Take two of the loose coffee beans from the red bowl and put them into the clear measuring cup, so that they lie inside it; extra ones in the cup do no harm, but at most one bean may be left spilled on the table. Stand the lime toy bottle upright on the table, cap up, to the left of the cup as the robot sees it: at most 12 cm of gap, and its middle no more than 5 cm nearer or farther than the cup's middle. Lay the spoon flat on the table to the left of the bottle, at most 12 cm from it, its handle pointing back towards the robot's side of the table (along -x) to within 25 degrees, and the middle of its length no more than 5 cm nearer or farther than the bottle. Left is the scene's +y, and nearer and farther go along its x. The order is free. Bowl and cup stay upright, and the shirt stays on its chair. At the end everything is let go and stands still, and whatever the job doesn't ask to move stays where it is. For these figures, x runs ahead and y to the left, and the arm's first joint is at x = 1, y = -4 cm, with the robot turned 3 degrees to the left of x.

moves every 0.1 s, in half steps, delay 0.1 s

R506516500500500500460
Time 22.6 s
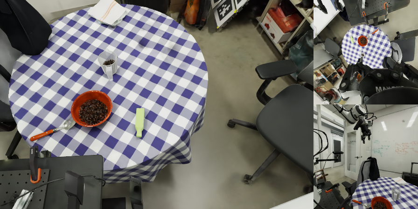C562 R385571359523597499404523518088e379498240

R513530501500502503460
R528566503501502504460
R538588504503504506460
R548616502503504506460
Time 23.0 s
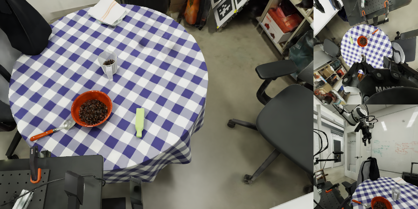C562 R390583359521598498404521520057e379498242

R554626505501504507463
R558632507501504507473
R557632508503504508482
R557630505504504507492
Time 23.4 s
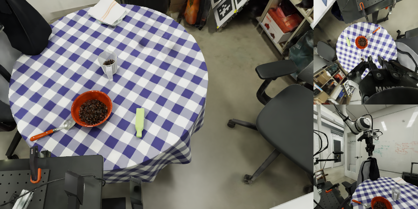C562 R401610359516599498404515523020e382499251

R557630505503504508500
R558632507501504507500
R557632508501504507500
R554630508503504508500
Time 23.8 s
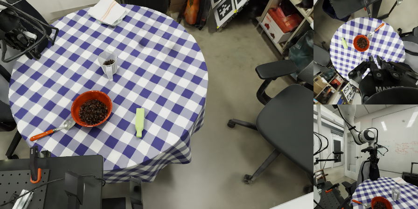C562 R414638360510599499404510527020e387502268

R555628507503506508500
R555626507501506507500
R555626509501504507500
R548620511501504507500
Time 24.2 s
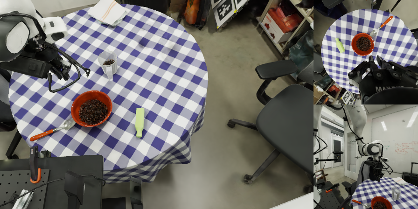C562 R423661360506600499405506530020e394511287

R547614510501504507500
R535594510501502507500
R528578508
R518548507
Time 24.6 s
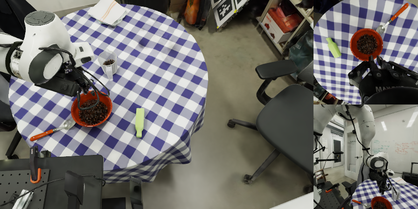C562 R433686360501600499405501533020e405526302

R510532507501502501500
R503512506
R503504503
hold
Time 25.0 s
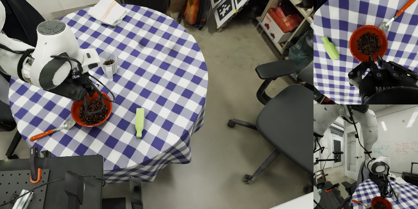C562 R434690361500600500406500534020e409530305

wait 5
R506508497500504500500
R513516496500508500500
R527538493500514500500
R535552490500520500500
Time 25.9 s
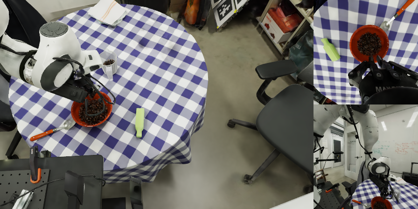C562 R437693360500600500408500539020e411533306

R534560491500518500500
R527558496500516500500
R514546500500510500500
R507538501
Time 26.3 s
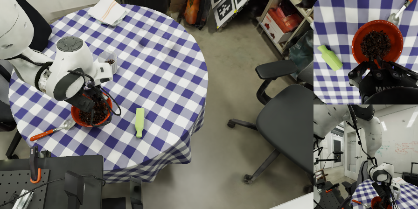C562 R442703358499600500413499549020e415541309

R501522501
R501512501
hold
hold
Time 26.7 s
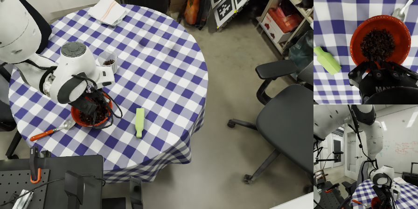C562 R442707358499600500413499549020e416545311

hold
hold
R500502500500500500480
R499500499500500500480
R500500500500500500482
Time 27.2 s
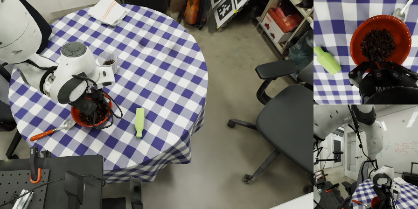C562 R442707358499600500413499549013e416545311

R500500500500500500492
R500500500500500500494
R500500500500500500494
R500500500500500500495
hold
R500488500
R499476501
R500446514500502500494
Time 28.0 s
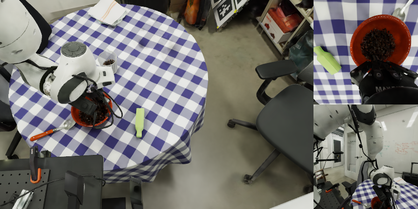C562 R443706359500600500413499549006e415543310

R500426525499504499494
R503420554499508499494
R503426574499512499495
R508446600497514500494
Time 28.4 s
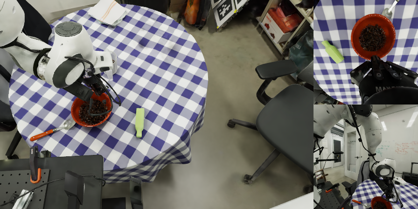C562 R443690369500600501416500554003e411536309

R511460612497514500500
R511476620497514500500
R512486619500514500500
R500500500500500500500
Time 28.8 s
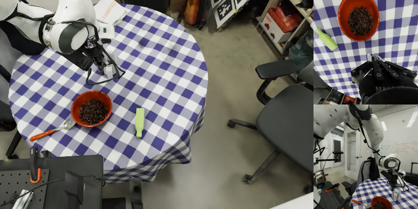C562 R445684393500600500422500562000e408539312

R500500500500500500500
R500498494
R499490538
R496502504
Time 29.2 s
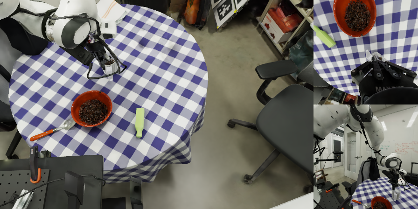C562 R445684393500600501422500562000e407541313

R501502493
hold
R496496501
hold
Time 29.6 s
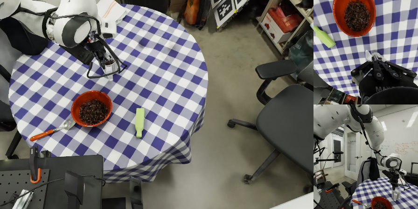C562 R445684393500600501422500562000e407542313

hold
hold
hold
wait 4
R500504489500496500520
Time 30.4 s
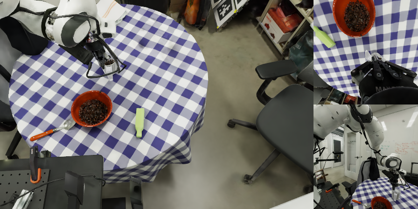C562 R445684393500600500422500562000e407541313

R497508477500490500520
R495514453500480500518
R492520439500472500508
R491524427499468501500
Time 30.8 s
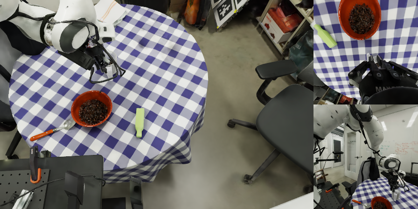C562 R444686386500600499415501553020e408540312

R491526424500466503500
R491530438501472501500
R493532451501480501500
R493534476500488500500
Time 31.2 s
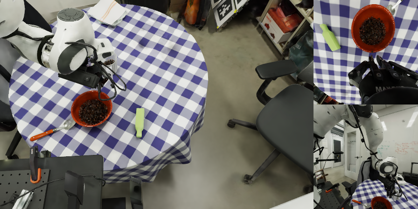C562 R443692372499600499406500534019e412537309

R497534494
R501524504
R501516504
R501504504
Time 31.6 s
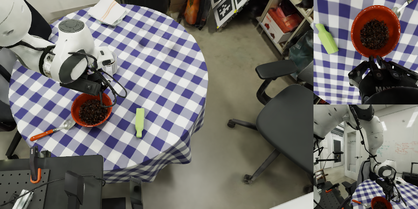C562 R442698369499600498405500531019e413540310

R501502504
R500502503
hold
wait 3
R501502501500500500480
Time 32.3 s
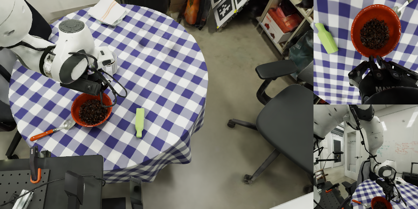C562 R442698369499600499405500530019e413540310

R500500500500500500480
R500500500500500500483
R500500500500500500492
R500500500500500500494
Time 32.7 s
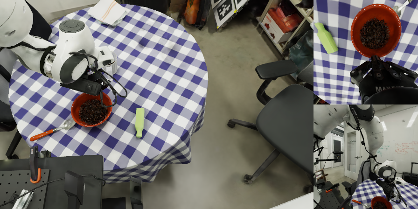C562 R442698370499600499405500530006e413540310

R500500500500500500494
R500500500500500500494
hold
R501490501
R500478503
R503460520500506500494
R503450534500510500494
R506452571500518500494
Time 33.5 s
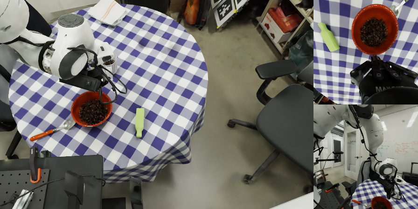C562 R443692372500600499406500533006e412538309

R508460595500526500494
R514472612500528500494
R515482610500528500494
R515504593500520500494
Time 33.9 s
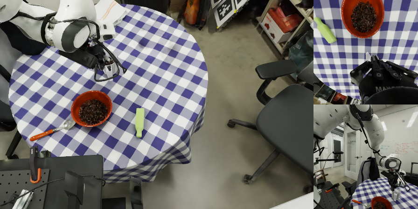C562 R445684392500600501413499550006e409541312

R510520578499512501494
R506542548499506501494
R506552528
R501554510
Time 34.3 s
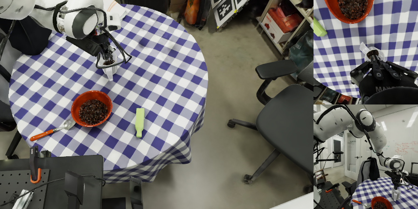C562 R447690405499600500418499557006e410554318

R500552506
R499536504
R499522504
R499506504
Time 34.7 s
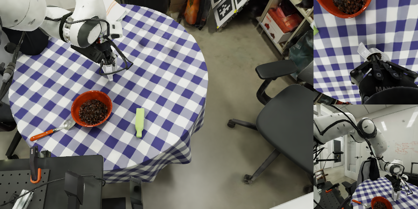C562 R447700406500600500418500557006e410562320

hold
hold
hold
R497498500500502500514
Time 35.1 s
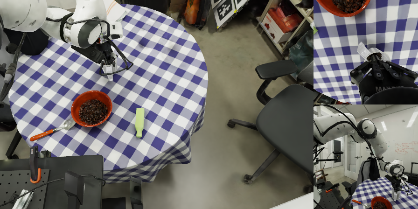C562 R447700406499600500418499557006e410562320

R497498500500500500514
R500492500500500500514
R501486499500500500505
R500462497
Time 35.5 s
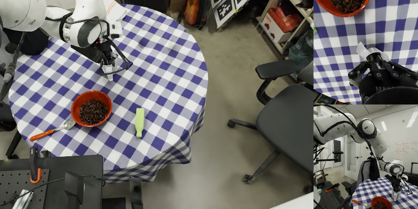C562 R447698407499600500418499557020e410560320

R497440494
R493428470499504499500
R488434446499510499500
R482466410500516500500
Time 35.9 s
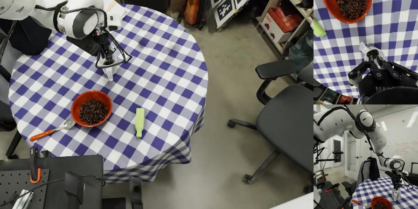C562 R446686402500600500420500560020e409550317

R481490391501520499500
R481512374501522499500
R478518377501522499500
R477518384500522500500
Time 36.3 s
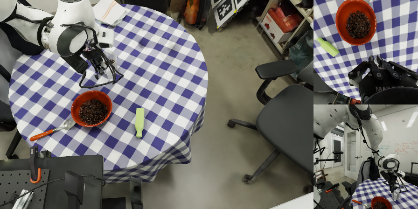C562 R442687378500600500430500572020e407536310

R482518393501520499500
R487512422501514499500
R490506448501510499500
R494500480
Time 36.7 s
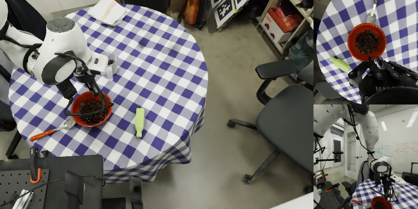C562 R440690362500600500438500579020e407532307

R497498494
hold
hold
R497506492
R493514482
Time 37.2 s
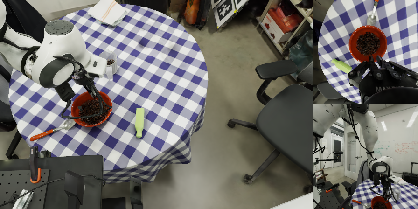C562 R439690360500600500440500580020e407531307

R486534461
R483548446
R484556448
R487556456
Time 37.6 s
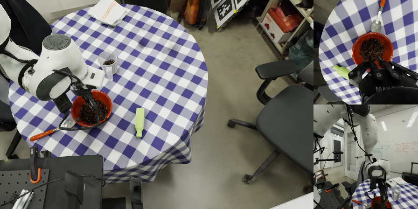C562 R436698350501600499440501580020e409535308

R491548477
R496542490
R499524501
R500514503
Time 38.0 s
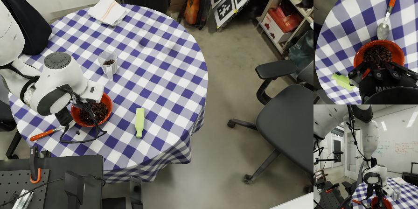C562 R435706347501600500440501580020e412540311

R499504501
hold
hold
hold
R500502500501500501480
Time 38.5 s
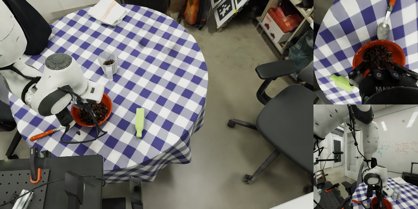C562 R435707347500600500440500580020e412541311

R500502500501500501480
R500502500500500500483
R500500500500500500492
R499500501500500500494
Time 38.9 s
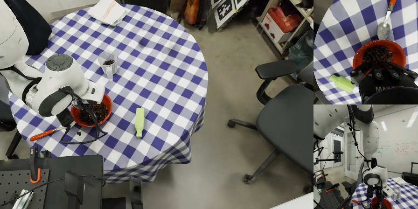C562 R435707347500600500439500580006e413541311

R501500499500500500494
R501500499500500500494
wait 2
R500488500
R501476501
R504446513499502501494
R504426524499504501494
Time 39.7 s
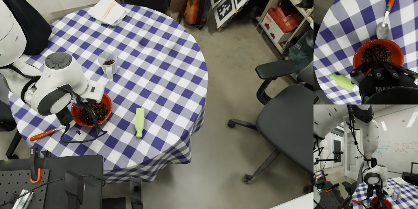C562 R436704348500600501440499580006e412539310

R509418554499508501494
R512426573499510499494
R521450599499512499494
R523468613499512501494
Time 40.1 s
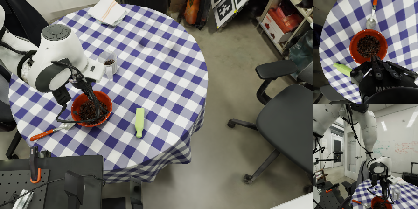C562 R438689361500600501444499583006e407531306

R528482620499512501494
R532484624499512501494
R528486623497512500494
R525490620499512501494
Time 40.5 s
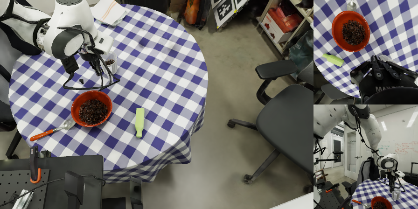C562 R444683389499600501453499588006e405539313

R523508602499508499494
R519522586500506500494
R512542554
R507550532
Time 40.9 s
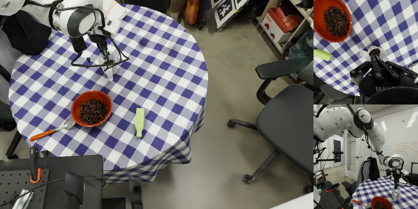C562 R448686405500600501457499590006e405551319

R503556511
R499552510
R497536506
R499522504
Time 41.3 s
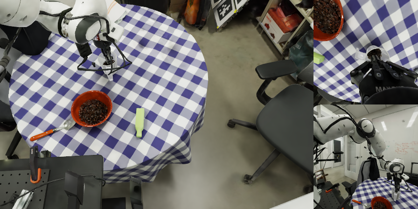C562 R449698407500600500457500590006e407562322

R499506504
R499500504
R497500503
hold
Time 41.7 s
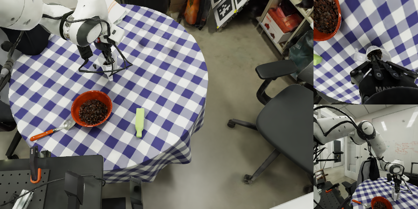C562 R449700407500600500457499590006e407564322

hold
hold
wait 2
R500498500500502500514
R500498500500502500514
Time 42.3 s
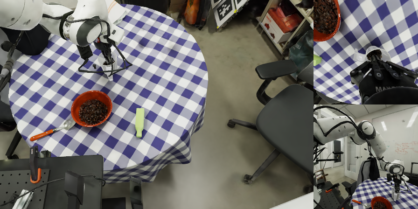C562 R448700407499600501457499590006e407564322

R500492500500500500514
R500486500499500499505
R499460496
R497438492
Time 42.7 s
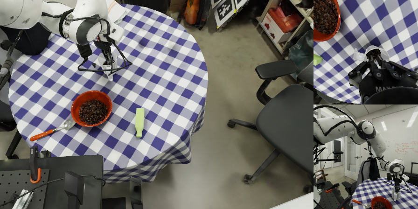C562 R448697408499600501458499591020e407562322

R481430470
R469440449
R447468417
R436482400
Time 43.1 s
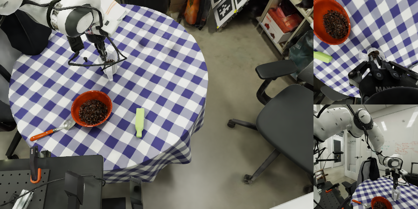C562 R444685401499600500458500591020e403548318

R427494389
R426494393
R427496394
R428498393
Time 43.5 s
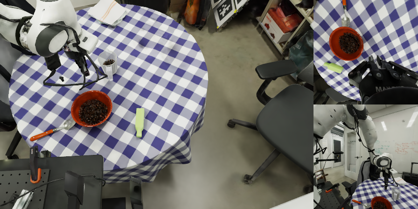C562 R429683380499600499457500591020e397532311

R428498393
R427496394
R429500399
R431506399
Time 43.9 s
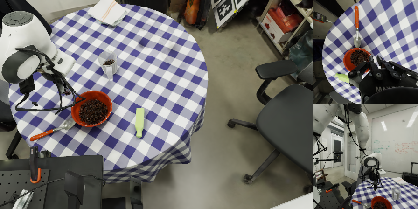C562 R414683358500600499457500590020e392524304

R439530409500502500500
R443546416
R453560431
R459564437
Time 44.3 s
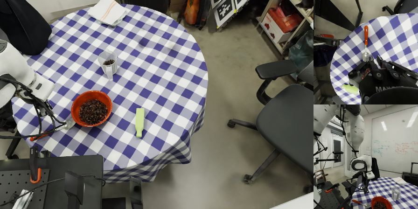C562 R399692338499600499458501591020e391524305

R470548456
R480532472
R493510490
R499502496
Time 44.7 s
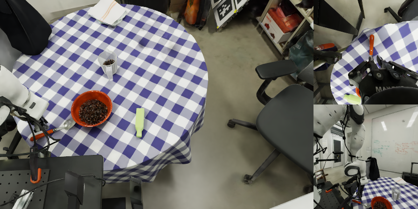C562 R395699331499600499458500591020e392531311

hold
hold
hold
R496506496501502499522
R490512490501502499522
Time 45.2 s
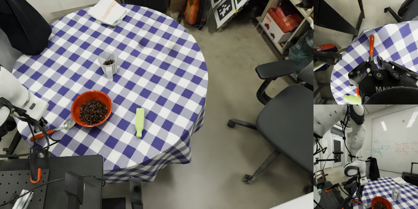C562 R395699331500600500458500591021e392532312

R481532482501500499520
R479544482501500499510
R486548489
R491544497
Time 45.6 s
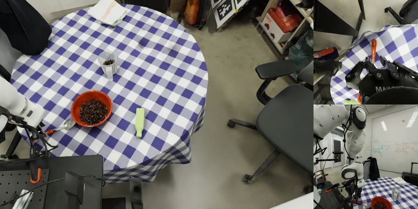C562 R391705327500600500459500591042e393538315

R499528501
R500518503
R501506501
hold
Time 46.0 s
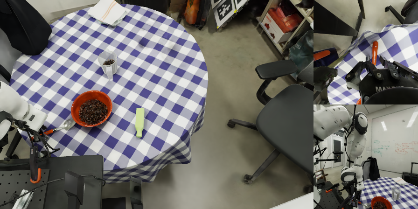C562 R391710327500600500459500591042e393544319

hold
hold
R500502500500498500460
R500502500500500500460
R500502500500500500460
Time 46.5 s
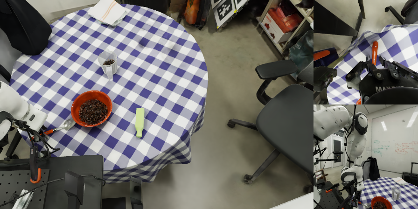C562 R391711327500600500459500591035e393544319

R501502501500500500470
R501500501500500500480
R500500500500500500484
R499500499500500500484
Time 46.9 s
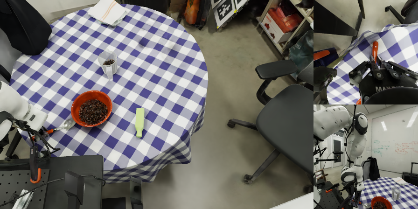C562 R391711327500600500459500591016e392543319

R499500499500500500484
R493492496
R486484492
R472472506500492500490
R461466523499486499490
R455474563499472499490
R461486591499462499490
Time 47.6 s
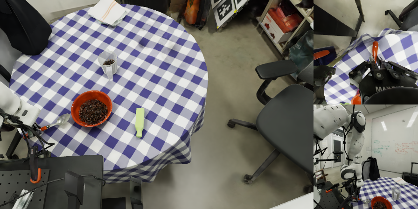C562 R383705332500600501448499585016e386539317

R484496616499454499490
R504498619499450499490
R519498623499448499490
R521500621497446500490
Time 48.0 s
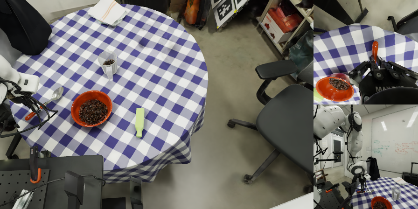C562 R381704354500600501423500564016e379538316

R524500624497446500490
R525498623499448501490
R539498611500452500490
R547500603499454501490
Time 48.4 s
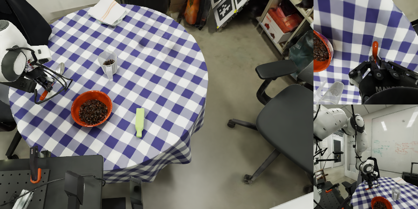C562 R386704379501600500404501529016e383544319

R553508580499464501490
R550516566499472501490
R530530535500482500490
R510536521499492501490
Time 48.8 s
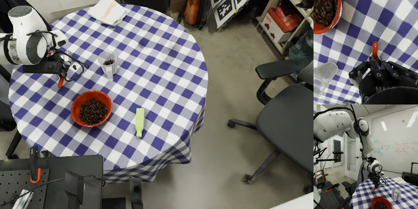C562 R398707395501600500400501503016e392552322

R497526509
R499514507
hold
hold
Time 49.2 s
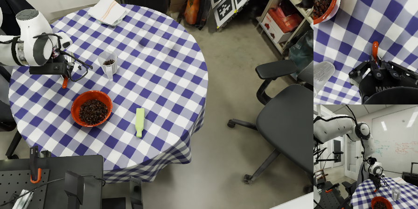C562 R398711396500600499400500502016e393557324

hold
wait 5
R499500499500500500540
R499500499500500500540
R499490499500500500540
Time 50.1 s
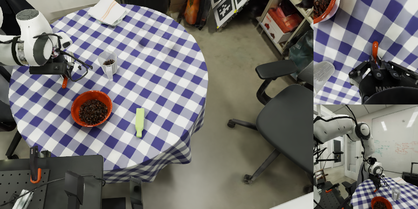C562 R398711396500600499400500502021e394557324

R503474503503500500537
R508448494501506499528
R514432486500512500519
R531422474500532500510
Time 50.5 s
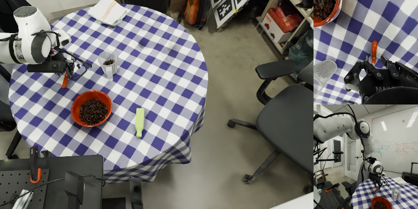C562 R399706396500600500400500505056e394553322

R546426464499546501500
R556432454499556499500
R559434454499562499500
R559444454500562500500
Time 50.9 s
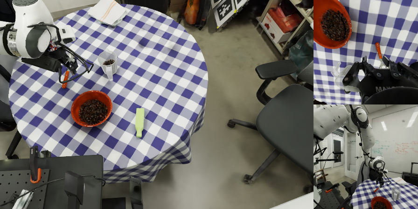C562 R410690389500600500411500545062e395539315

R560456453500562500500
R560476453500562500500
R560488456501562499500
R558496456500562500500
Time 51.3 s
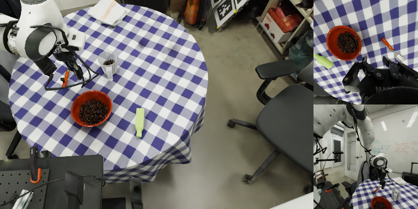C562 R422684380500600500436500577062e396532311

R560496456500562500500
R561492459500562500500
R559492457500562500500
R558496456500562500500
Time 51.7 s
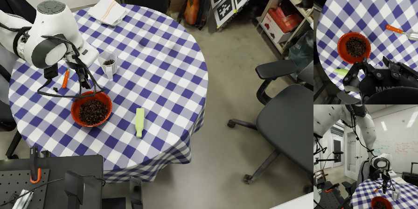C562 R436684370500600500484500599062e399531309

R559496457501564499500
R561494459501564499500
R559494457500562500500
R559496457500562500500
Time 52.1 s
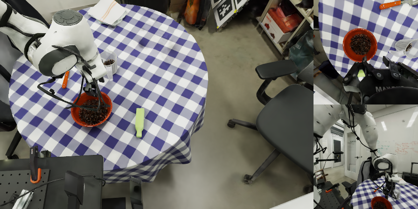C562 R449684362500600500531500595062e401530308

R561496459500562500500
R559498460500562500500
R559498460500562500500
R562506460501562501500
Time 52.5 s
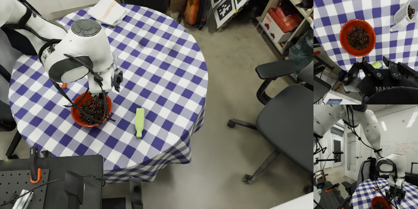C562 R460684354500600500566500575062e404531308

R561514461501564501500
R561528461500564500500
R561536461499562501500
R556538466500558500500
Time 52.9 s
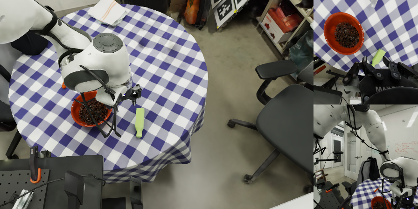C562 R473689345500600500593500536062e409536309

R558536467501556501500
R541522478501540501500
R525514486500526500500
R508502497501514499500
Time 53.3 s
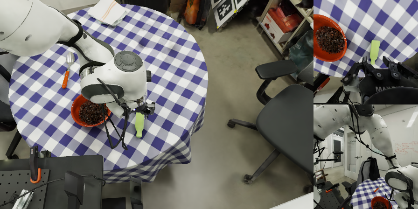C562 R483696338499600500600501502062e414543311

hold
R501494501
R500494500
R500494500
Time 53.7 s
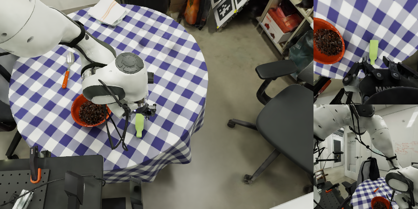C562 R484697338500600500600500498062e415544312

R500496500
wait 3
R500510500
R500520500
R503544500499500501500
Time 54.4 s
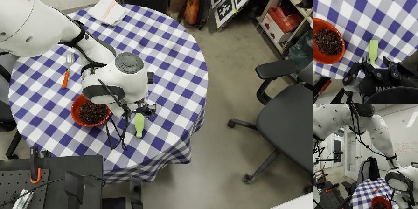C562 R484697338500600500600500498062e415545312

R507560504
R507560504
R504550504
R501530504
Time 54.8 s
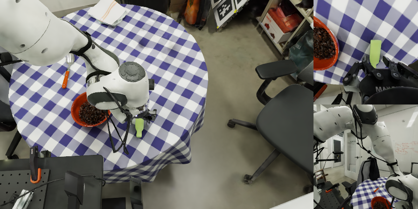C562 R484708338499600499600501498062e418553314

R504520504
R504508504
R503504503
hold
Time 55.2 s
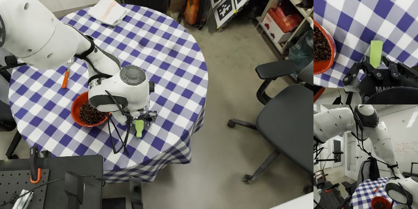C562 R484711338499600500600501498062e419556314

hold
hold
hold
hold
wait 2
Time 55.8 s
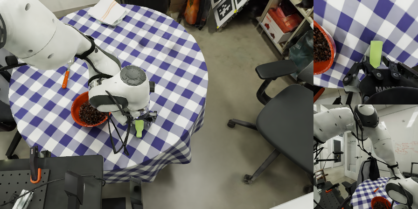C562 R484711338499600500600501498062e419556314

R499500501499500499460
R500500503499500499460
R500500500499500499460
R501500499500500500460
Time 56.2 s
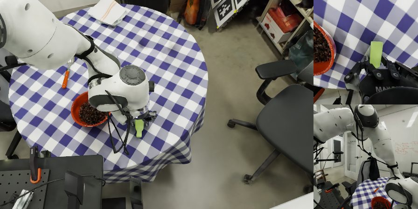C562 R484711338500600500600500498041e419556314

R501498499500500500460
R500498500500500500469
R499500501500498500469
R499500501500500500469
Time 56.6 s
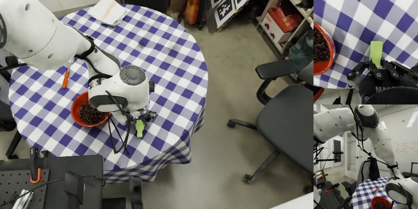C562 R484711338500600500600500498031e419556314

hold
hold
R500490500500498500490
R500482500
R500474500500484500490
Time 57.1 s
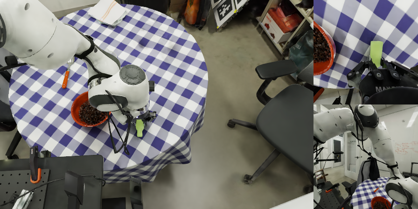C562 R485709339500600500600500499031e419555314

R499474499499470499490
R499484499499456499490
R500492497500446500490
R500500497500440500490
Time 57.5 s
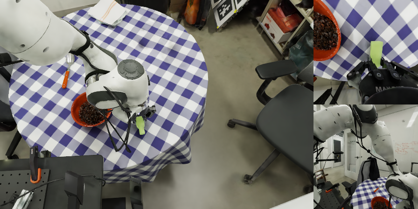C562 R484706339501600499597500525031e419551313

R503498497500440500490
R500498500500440500490
R499498501501440501490
R500498497501440501490
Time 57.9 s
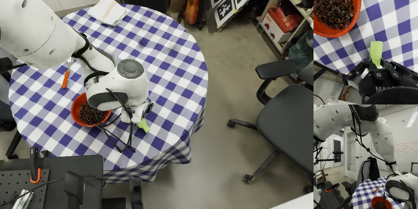C562 R484705339501600499572500570031e423550310

R501498496500440500490
R500504500500446500490
R497514500500454500490
R501524499500472500490
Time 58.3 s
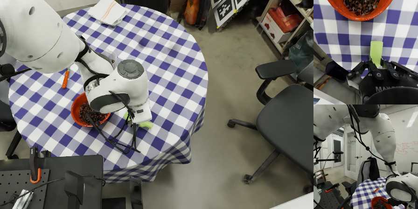C562 R484706339500600499538501592031e426549307

R504532499500488500490
R503528503
R501518504
R503506500
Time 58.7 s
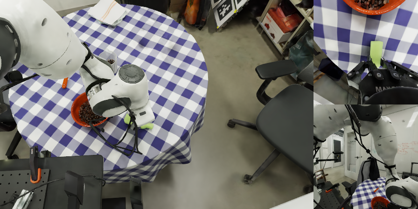C562 R484711338500600499533501594031e428553307

hold
hold
hold
hold
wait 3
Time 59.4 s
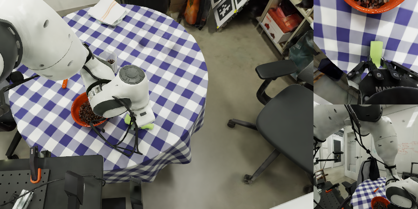C562 R485711338500600499533501594031e429553307

hold
R500500500500500500531
R500500500500500500531
R500494500500500500531
R499488501500500500524
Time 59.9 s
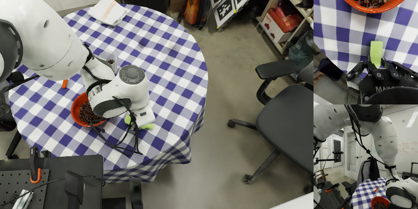C562 R485711338500600499533501594047e429552306

R500458500501500501515
R497432497501500504506
R497398494504500516500
R499386493506498523500
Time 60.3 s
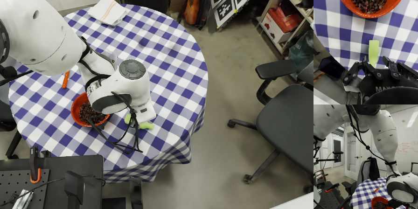C562 R485699339497600501533500594062e429544302

R503402491512498534500
R501428493514500542500
R506478497520500554500
R511504500523500559500
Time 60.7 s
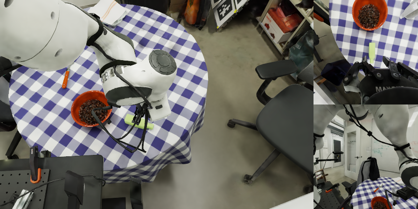C562 R486684337473596509533500594062e433537292

R511542503522500558500
R510562504519498552500
R506556511513498538500
R507540510509500525500
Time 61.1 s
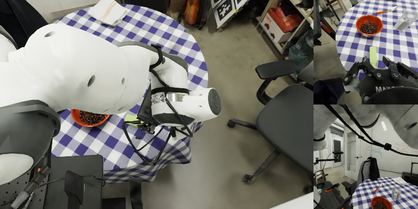C562 R487693336439576522533500594062e449557284

R504510507504500510500
R499496507
R496494504
R494494503
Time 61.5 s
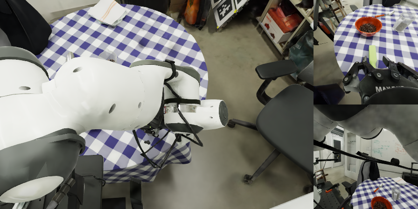C562 R488697337433571524533499594062e453568282

R496496501
R499496501
hold
hold
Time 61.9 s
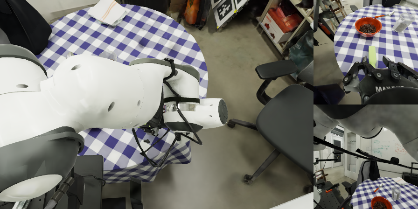C562 R488696337433571524533499594062e453567282

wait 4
R496510501
R492520503499498501500
R486540509
R485552510499496499500
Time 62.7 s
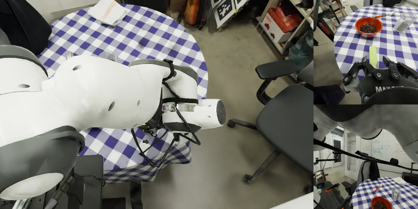C562 R486699337433570523532500595062e453569283

R485552510
R487542507
R494526506
R497516503
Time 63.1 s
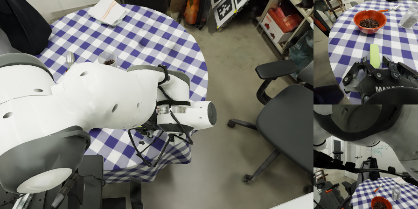C562 R483709339433571521531501595062e453575285

R501506504
R501502504
hold
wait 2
R501500501500500500460
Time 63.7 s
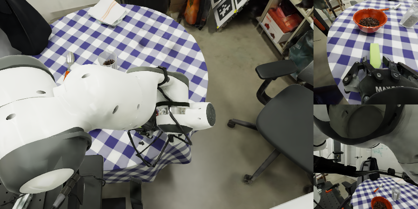C562 R483709339433571521531500595062e453576285

R501500501500500500460
R500500500500500500460
R500500500499500501460
R500500500500500500460
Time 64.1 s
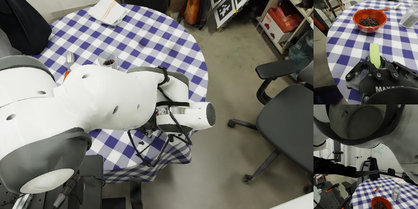C562 R483709339433571522531501595031e453576285

R500500500500500500469
R499500499500500500469
R499500499500500500469
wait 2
R500488500
R500476500
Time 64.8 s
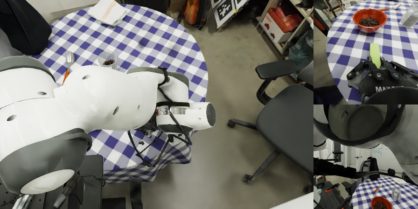C562 R483709339433571522531501595031e453576285

R501442501
R500420500503500497490
R496404504503498494490
R489406509504498493490
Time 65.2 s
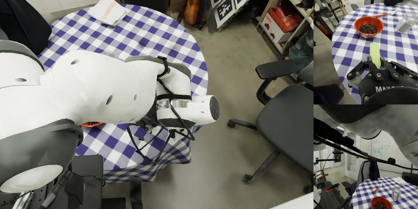C562 R483697340434572522530499595031e451565285

R465432533506498489490
R447452551507498484490
R420476573506496480490
R414484584507496479490
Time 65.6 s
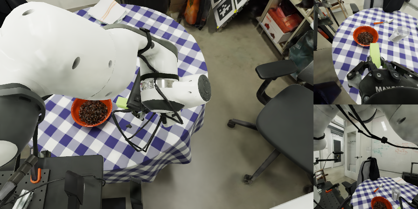C562 R473682350441577523527491596031e443546287

R413488588507496479490
R417488584507496479490
R417484584507496479490
R416484585507496479490
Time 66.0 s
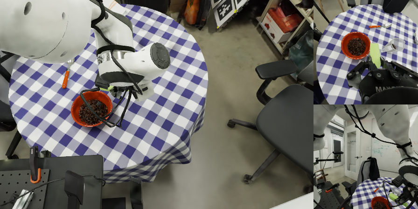C562 R458680366451584525521484596031e433538293

R416486585506496480490
R419486585506496480490
R426488578507494476490
R431488573508492472490
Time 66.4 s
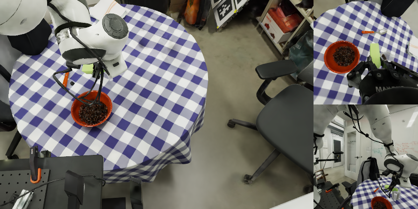C562 R438676387465590528511475596031e420533300

R449494554508490460490
R466498540508486449490
R478502523507484442490
R479502521507482439490
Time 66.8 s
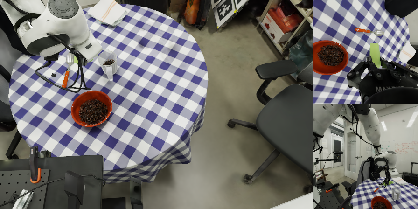C562 R429675396494595532490468594031e404532307

R483500523502482438490
R487508518500486443490
R494500517498490459490
R496498518498490459490
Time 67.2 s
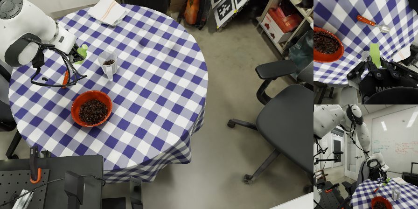C562 R424676400525590534467475591031e378537315

R507496513498494470490
R495494523500492458490
R486502523495488451490
R486502528495488442490
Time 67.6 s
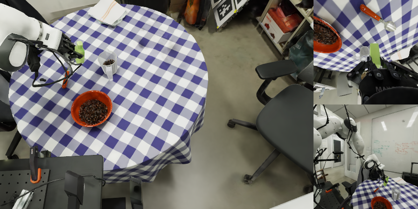C562 R424675403547581535454489588031e353550315

R479526521498492462490
R502540513500498477490
R517550511501500493490
R506556517
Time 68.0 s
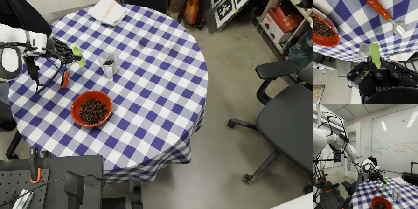C562 R423683405561571536449500586031e332573311

R493562507
R499556507
R499540510
R497530511
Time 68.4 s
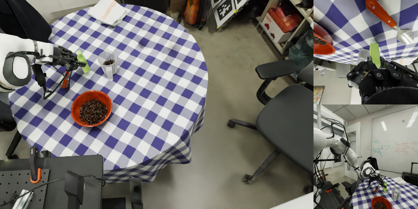C562 R422696404561571536449500586031e333582313

R497514509
R499508507
R500502506
R499500507
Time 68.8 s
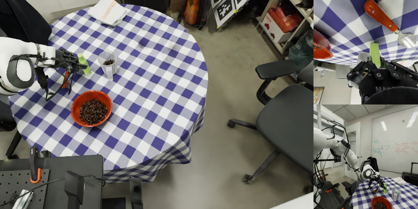C562 R422698405561571536449500586031e334585313

R497498506
R497498506
R497498506
R497498506
R499498504
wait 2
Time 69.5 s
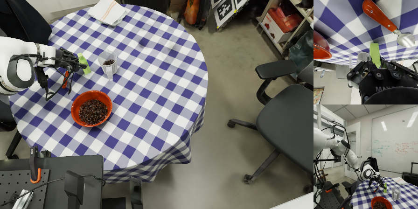C562 R422698405561571536449499586031e334585313

R499498501500500500539
R500498500500500500539
R500498500500500500539
R500498500500500500531
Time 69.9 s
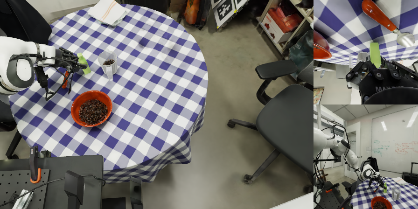C562 R422698406561571536449499586047e334585313

R494492494500500500522
R489484492500500500513
R474460483499500501505
R466442480
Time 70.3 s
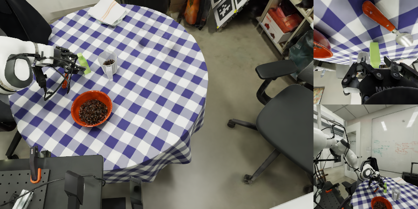C562 R420696405561571537449499586070e332583312

R464424476
R470420476
R481436482
R489456489
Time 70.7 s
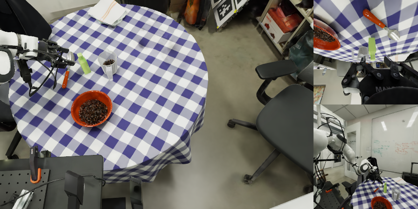C562 R413679401560571536449499586070e326570306

R496484496
R500496497
hold
hold
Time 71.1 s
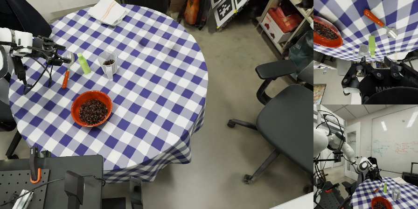C562 R412677400560571536449500586070e325567304

hold
hold
hold
hold
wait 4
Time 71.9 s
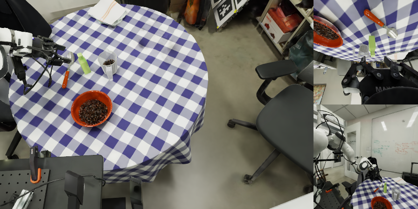C562 R412677400560571536449500586070e325567304

hold
hold
hold
hold
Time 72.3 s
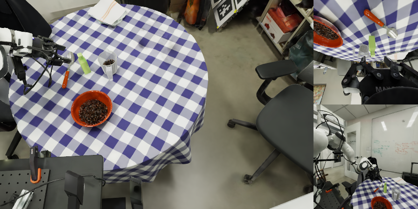C562 R412677400560571536449499586070e325567304

done
